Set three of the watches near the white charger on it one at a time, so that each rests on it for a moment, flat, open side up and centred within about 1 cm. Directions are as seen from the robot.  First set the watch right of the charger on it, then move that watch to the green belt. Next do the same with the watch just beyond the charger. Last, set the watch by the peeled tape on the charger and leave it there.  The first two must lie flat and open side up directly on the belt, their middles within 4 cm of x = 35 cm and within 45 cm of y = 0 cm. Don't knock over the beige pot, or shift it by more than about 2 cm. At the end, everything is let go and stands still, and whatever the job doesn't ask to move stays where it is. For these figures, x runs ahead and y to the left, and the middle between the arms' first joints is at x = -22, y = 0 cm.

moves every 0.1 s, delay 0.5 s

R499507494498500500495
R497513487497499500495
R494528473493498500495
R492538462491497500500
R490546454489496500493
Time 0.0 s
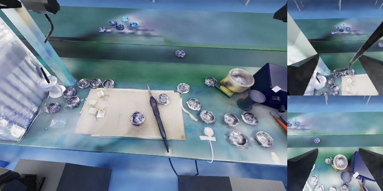C558 R579535314505565576600501492087 L439533325507563577599501489086

R490549451488496499500
R490551451487496499493
R491552452487497500500
R491554455488497500494
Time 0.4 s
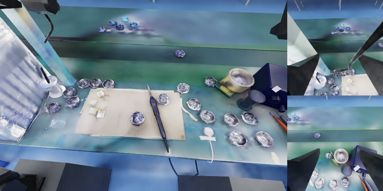C558 R578542307504570572600501494078 L439533325507563577599501489086

R491556458488496500500
R493557466488496500500
R495556473489497500500
R497542485493498500500
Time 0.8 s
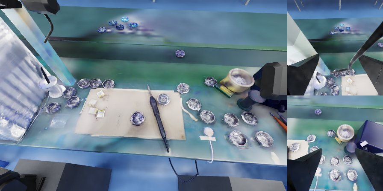C558 R573562287500581559600501499069 L439533325507563577599501489086

R499529493495499499500
R500512499
R500504500
hold
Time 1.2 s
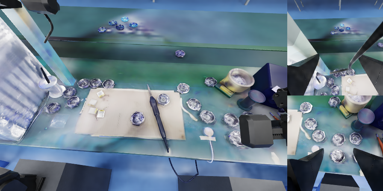C558 R571584271498590544600501504063 L439533325507563577599501489086

hold
R503504501
R507510502
R505513502
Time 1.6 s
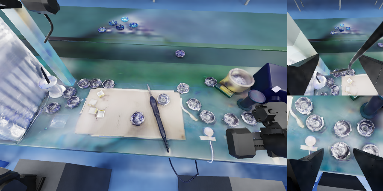C558 R570594268497592538600501506063 L439533325507563577599501489086

R502514501
R499510500
R500507500
R500503500501500501471
R500502500500499500471
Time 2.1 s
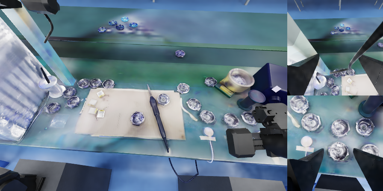C558 R571596268498592538600500505063 L439533325507563577599501489086

R499501500500499500483
R500500500500500500489
R500500500500500500489
R500500501500500500489
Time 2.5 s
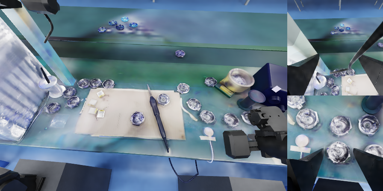C558 R572600268498592538600500505057 L439533325507563577599501489086

R500493500
R500486500
R490478503
R481475505
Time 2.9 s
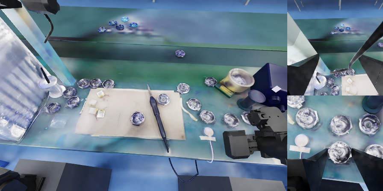C558 R572600268497592538600501506046 L439533325507563577599501489086

R461484510
R446496514
R454506511
R473511507
R490508503
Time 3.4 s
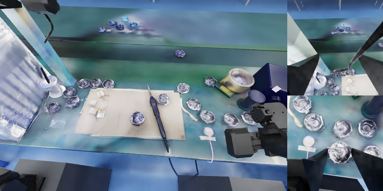C558 R569594269497592538600501507046 L439533325507563577599501489086

R497503500
hold
hold
hold
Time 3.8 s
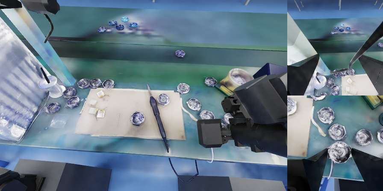C558 R553593273498592539600500506046 L439533325507563577599501489086

R498505500
R496508501
R497509501
R499507501
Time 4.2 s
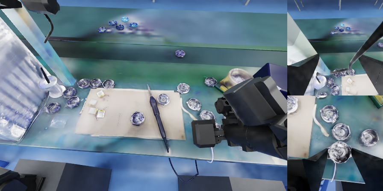C558 R551595273498592538600500506046 L439533325507563577599501489086

R500504500500500500520
R500502500500500500520
R500501500500500500515
hold
hold
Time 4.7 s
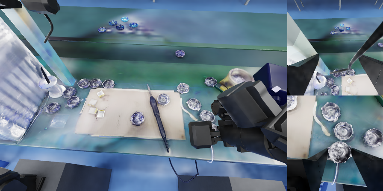C558 R550597273498592538600499506046 L439533325507563577599501489086

hold
hold
hold
hold
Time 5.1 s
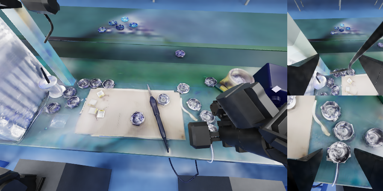C558 R550598273498592538600499506066 L439533325507563577599501489086

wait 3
R500501500
hold
R500501500501500500468
R500501500500500500468
R500500500500500500482
R500500501500500500488
R500500500500500500489
R500500500500500500489
hold
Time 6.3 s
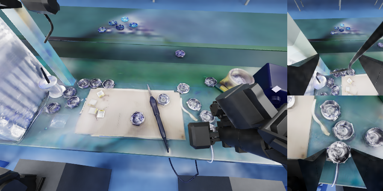C558 R550599273498592539600499506049 L439533325507563577599502489086

hold
R500493500
R500487500
R501478511
R502474521
R505478543
R507486559
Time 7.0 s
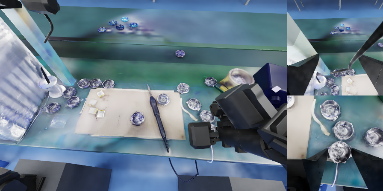C558 R550598273499592538600499506046 L439533325507563577599502489086

R508493569
R507497570
R508500570
R508500570
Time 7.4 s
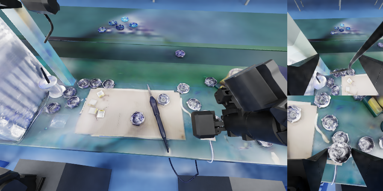C558 R551590280499592538600499505046 L439533325507563577599502489086

R508500570
R509500570
R508500570
R508500570
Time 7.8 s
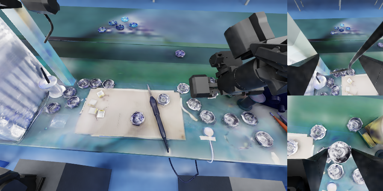C558 R554588306498593538600500505046 L439533325507563577599502489086

R507501566
R507504561
R505507543
R503509527
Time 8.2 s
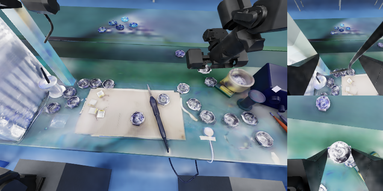C558 R557589334498593538600500506046 L439533325507563577599502489086

R501507512
R500502504
hold
hold
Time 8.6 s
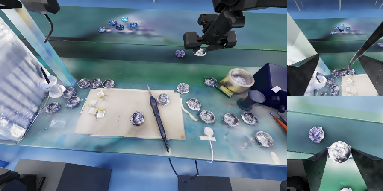C558 R560591359498593537600500506046 L439533325507563577599502489086

hold
R501507500
R500513500
R500516500
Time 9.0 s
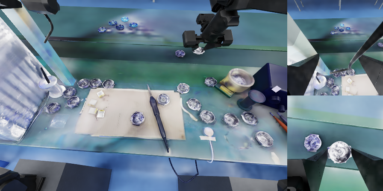C558 R560593364498593537600500506046 L439533325507563577599502489086

R500516500
R500511500
R500508500
R500503500500500500520
R500503500500500500520
R500502500500500500515
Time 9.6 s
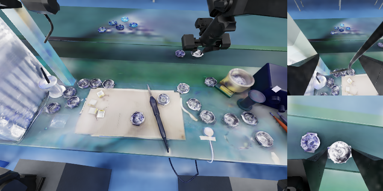C558 R560598364498593537600500506046 L439533325507563577599502489086

hold
hold
hold
R500492500
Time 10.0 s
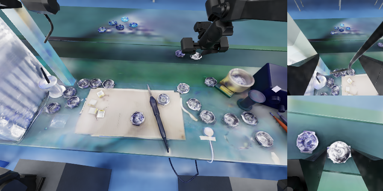C558 R560601364498593537600500506059 L439533325507563577599502489086

R500481500
R498476484500498500500
R496474469500496500500
R494484449500495500500
R493491437500495500500
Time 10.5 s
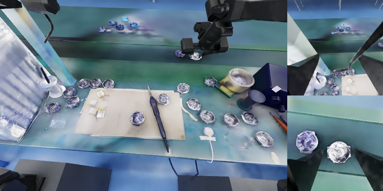C558 R560601364498593537600500506066 L439533325507563577599502489086

R492498430500495500500
R492499430500495500500
R493500430500495500500
R493500430500495500500
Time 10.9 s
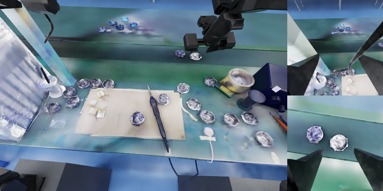C558 R560592355496593537600500509066 L439533325507563577599502489086

R492500430500495500500
R492500431500496500500
R493504435500496500500
R494509439500496500500
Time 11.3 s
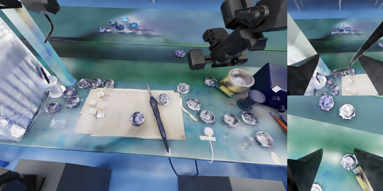C558 R556589328494593537599500516066 L439533325507563577599502489086

R496514459500497500500
R498517478
R500510493
R500503498
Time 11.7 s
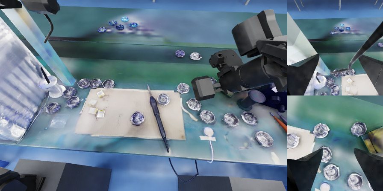C558 R553588300491593537597501523066 L439533325507563577599502489086

hold
hold
hold
R501506501
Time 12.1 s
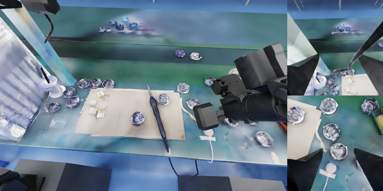C558 R552593286489593536597501526066 L439533325507563577599502489086

R502513502
R502516501
R501516500
R501512500
R501508499
R500504499500499500468
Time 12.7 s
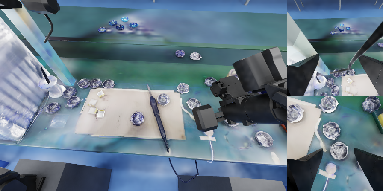C558 R552595286490592537597501526066 L439533325507563577599502489086

R500503500500499500468
R500502500500499500482
R500501500500500500490
R500501499500500500490
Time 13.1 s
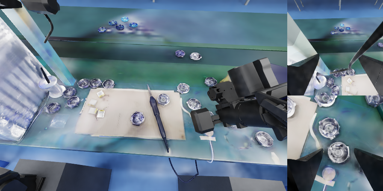C558 R553600286490592537597500525066 L439533325507563577599502489086

R500501499500500500491
R500496499
R500490499
R499481496
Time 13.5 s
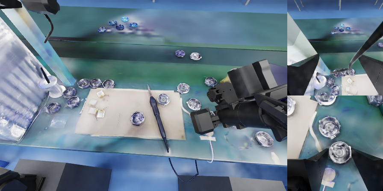C558 R553601286489592537596501527044 L439533325507563577599502489086

R498475492
R496483478
R495493465
R495505470
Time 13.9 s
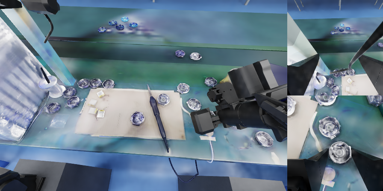C558 R553600286489592537596501527044 L439533325507563577599502489086

R497510482
R500507493
R500502498
hold
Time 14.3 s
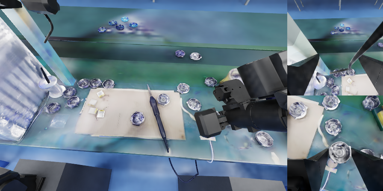C558 R551592280489592537596501527044 L439533325507563577599502489086

hold
hold
R500504501
R499509502
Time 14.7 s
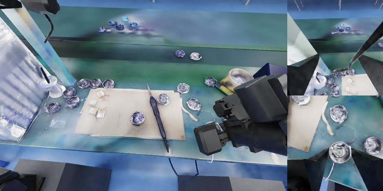C558 R550595273489592537596500527044 L439533325507563577599502489086

R499510501
R499508500
R500504499499500500521
R500502500499500500521
R499501500500500500514
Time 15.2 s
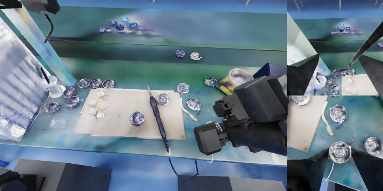C558 R550596274489592537596500527044 L439533325507563577599502489086

R500501500
hold
hold
hold
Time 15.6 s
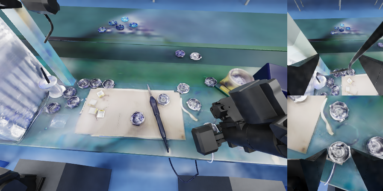C558 R550598274490592537596500527058 L439533325507563577599502489086

hold
hold
hold
hold
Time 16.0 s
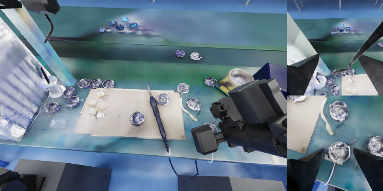C558 R550598274490592537596500526064 L439533325507563577599502489086

hold
R500501499
hold
R500501500
hold
R500501500500500500470
R500501500500500500470
R500501500500500500484
R500500500500500500491
R500500500500500500491
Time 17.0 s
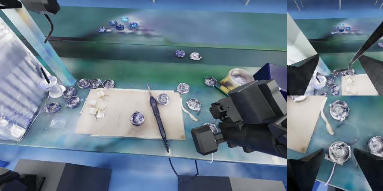C558 R550599274489592537596500527064 L439533325507563577599502489086

R500500500500500500491
R500494500
R500487500
R501477513
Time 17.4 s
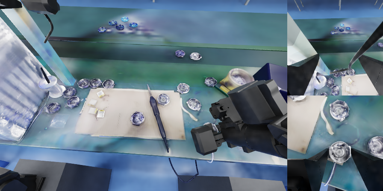C558 R550599274489592537596500527044 L439533325507563577599502489086

R502472525500501500490
R502477548500502500490
R503486564500503500490
R504493573501504500490
R504497574
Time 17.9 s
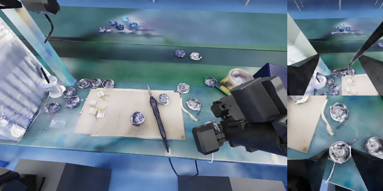C558 R550596274490592537597500526044 L439533325507563577599502489086

R507500573500503500490
R511499574500503501490
R518499571500503500490
R524500569500503500490
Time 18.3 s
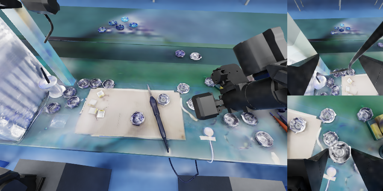C558 R551588294491593537597500523044 L439533325507563577599502489086

R533500565500503500490
R540499562
R542501556501502500490
R542503552501503500490
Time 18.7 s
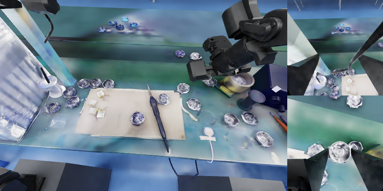C558 R555589324492593537598501519044 L439533325507563577599502489086

R530508536
R518510522
R506507509
R502502503
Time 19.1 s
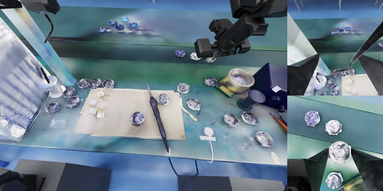C558 R568590349493593537599501515044 L439533325507563577599502489086

hold
hold
R500505501
R500511501
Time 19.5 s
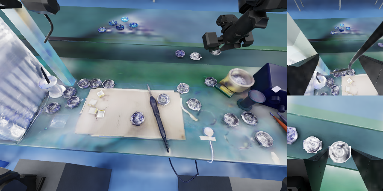C558 R579594362494593537599501513044 L439533325507563577599502489086

R500514500
R500514499
R500510500
R500507500
R500504500500500500521
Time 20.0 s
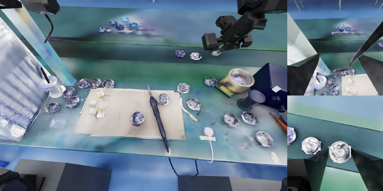C558 R579595362494593537599501513044 L439533325507563577599502489086

R500502500500500500521
R500501500500500500515
hold
hold
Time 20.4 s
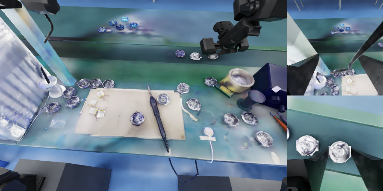C558 R579600362494593537599501513044 L439533325507563577599502489086

hold
hold
R499490499
R499478499
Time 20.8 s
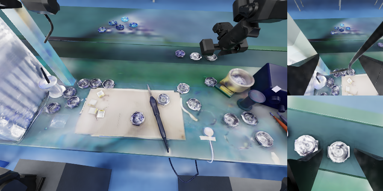C558 R579601362494593537599501513065 L439533325507563577599502489086

R488473484500495500500
R477473469500490500500
R465486450500487500500
R459494441500487500500
R459500435500488500495
R461500434500488500495
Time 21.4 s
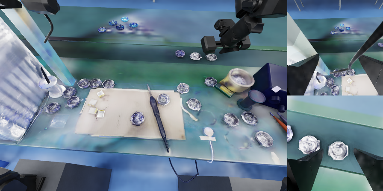C558 R578596361494593537599501513065 L439533325507563577599502489086

R464500432500488500500
R467500431500488500500
R470504433500488500500
R472508436500489500500
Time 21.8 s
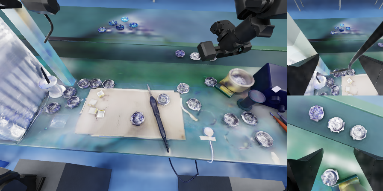C558 R565590341488593535595502530063 L439533325507563577599502489086

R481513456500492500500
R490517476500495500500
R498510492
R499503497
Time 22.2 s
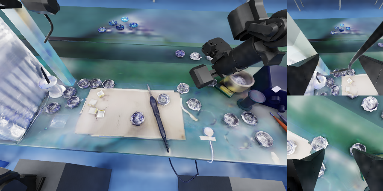C558 R551589314482593533589502545059 L439533325507563577599502489086

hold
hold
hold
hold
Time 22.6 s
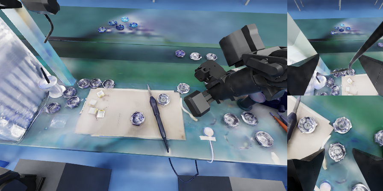C558 R544594299478593531584502554059 L439533325507563577599502489086

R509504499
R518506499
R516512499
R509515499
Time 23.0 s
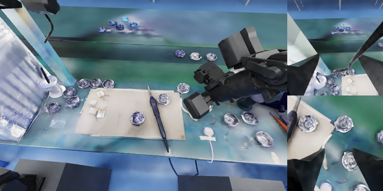C558 R544594298478593531584502555059 L439533325507563577599502489086

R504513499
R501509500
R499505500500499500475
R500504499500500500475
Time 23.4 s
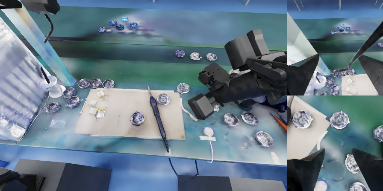C558 R548596298478593531584501554059 L439533325507563577599502489086

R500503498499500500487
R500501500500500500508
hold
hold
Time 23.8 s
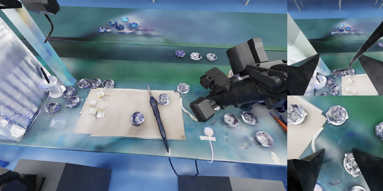C558 R549599298478592532584501555053 L439533325507563577599502489086

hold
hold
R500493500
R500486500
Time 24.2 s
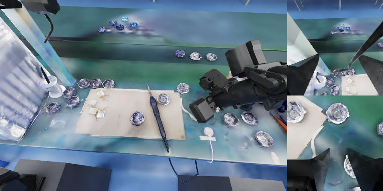C558 R549600298478592531584502555034 L439533325507563577599502489086

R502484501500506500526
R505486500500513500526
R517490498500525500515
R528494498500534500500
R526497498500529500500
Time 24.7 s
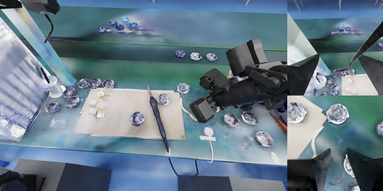C558 R549599298478592531584502555034 L439533325507563577599502489086

R519499498500521500500
R509500499501509500500
R504500500501503500500
hold
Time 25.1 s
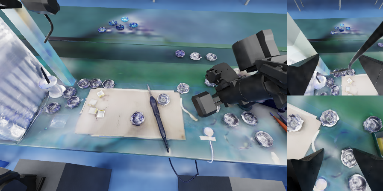C558 R553594297486592535594501534061 L439533325507563577599502489086

hold
hold
hold
R500506500
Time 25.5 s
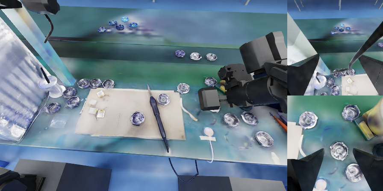C558 R560594297496592538600501509061 L439533325507563577599502489086

R501513500
R502516500
R501515500
R500511499
R500507499
R500504500499500500473
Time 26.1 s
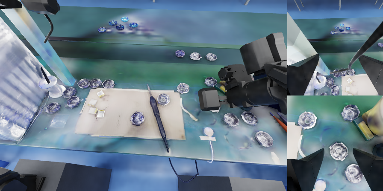C558 R560595297496592539600500509061 L439533325507563577599502489086

R500503500499500500473
R500501500500500500487
R500500500500500500494
R500500500500500500494
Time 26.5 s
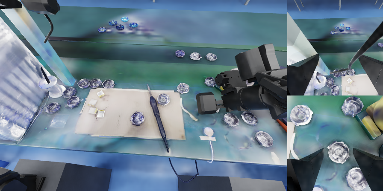C558 R561600297496592539600500509061 L439533325507563577599502489086

R500500500500500500494
R499500500500500500504
hold
R500495500
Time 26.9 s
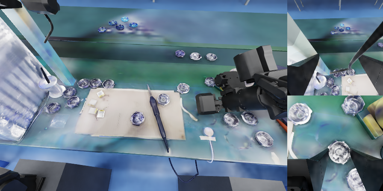C558 R561601297496592538600500509041 L439533325507563577599502489086

R500489500
R498481496
R496476492
R488482474
R482490459
R480499452
R480503453
R487509468
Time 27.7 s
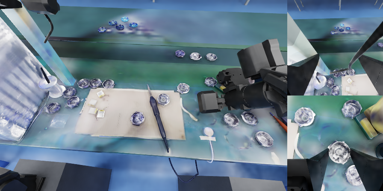C558 R560596296496592538600500510041 L439533325507563577599502489086

R493511483
R498507494
R499502498
hold
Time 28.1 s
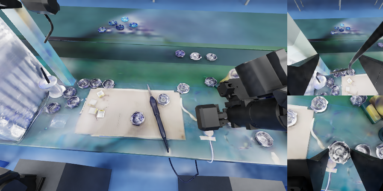C558 R553592280496592538600500510041 L439533325507563577599502489086

hold
R500504501
R499508501
R499509501
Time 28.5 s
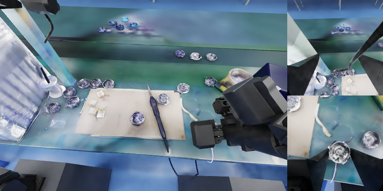C558 R550595274497592538600500510041 L439533325507563577599502489086

R500507500
R500504500500500500519
R500502500500500500519
R500501500500500500512
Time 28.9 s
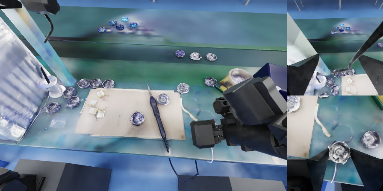C558 R551596274497592539600500509041 L439533325507563577599502489086

hold
hold
hold
R501495500
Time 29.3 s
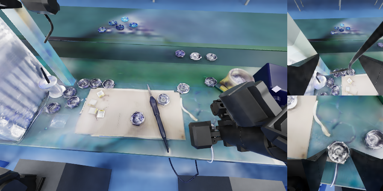C558 R550598274497592539600500509055 L439533325507563577599502489086

R500488500
R500475498
R500465495
R501460488
R502459483
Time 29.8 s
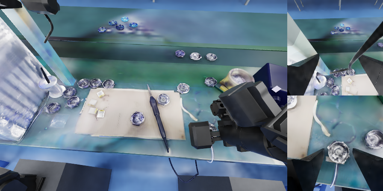C558 R550598274497592539600500509060 L439533325507563577599502489086

R502468484
R501477487
R501489494
R501496498
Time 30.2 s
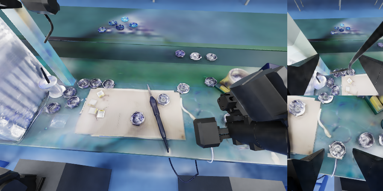C558 R550588273497592539600499510060 L439533325507563577599502489086

hold
hold
hold
hold
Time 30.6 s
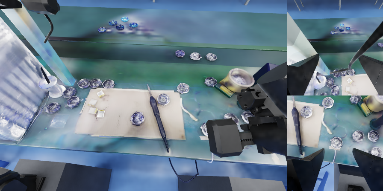C558 R551576267497592539600499510060 L439533325507563577599502489086

hold
hold
hold
hold
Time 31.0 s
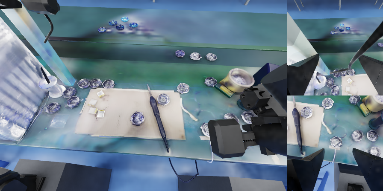C558 R551576267497592539600499509060 L439533325507563577599502489086

hold
hold
hold
hold
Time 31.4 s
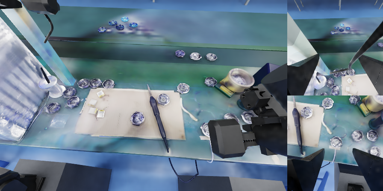C558 R551576267497592539600499509060 L439533325507563577599502489086

hold
hold
hold
hold
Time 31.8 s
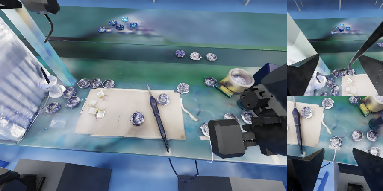C558 R551576267497592539600499509060 L439533325507563577599502489086

done
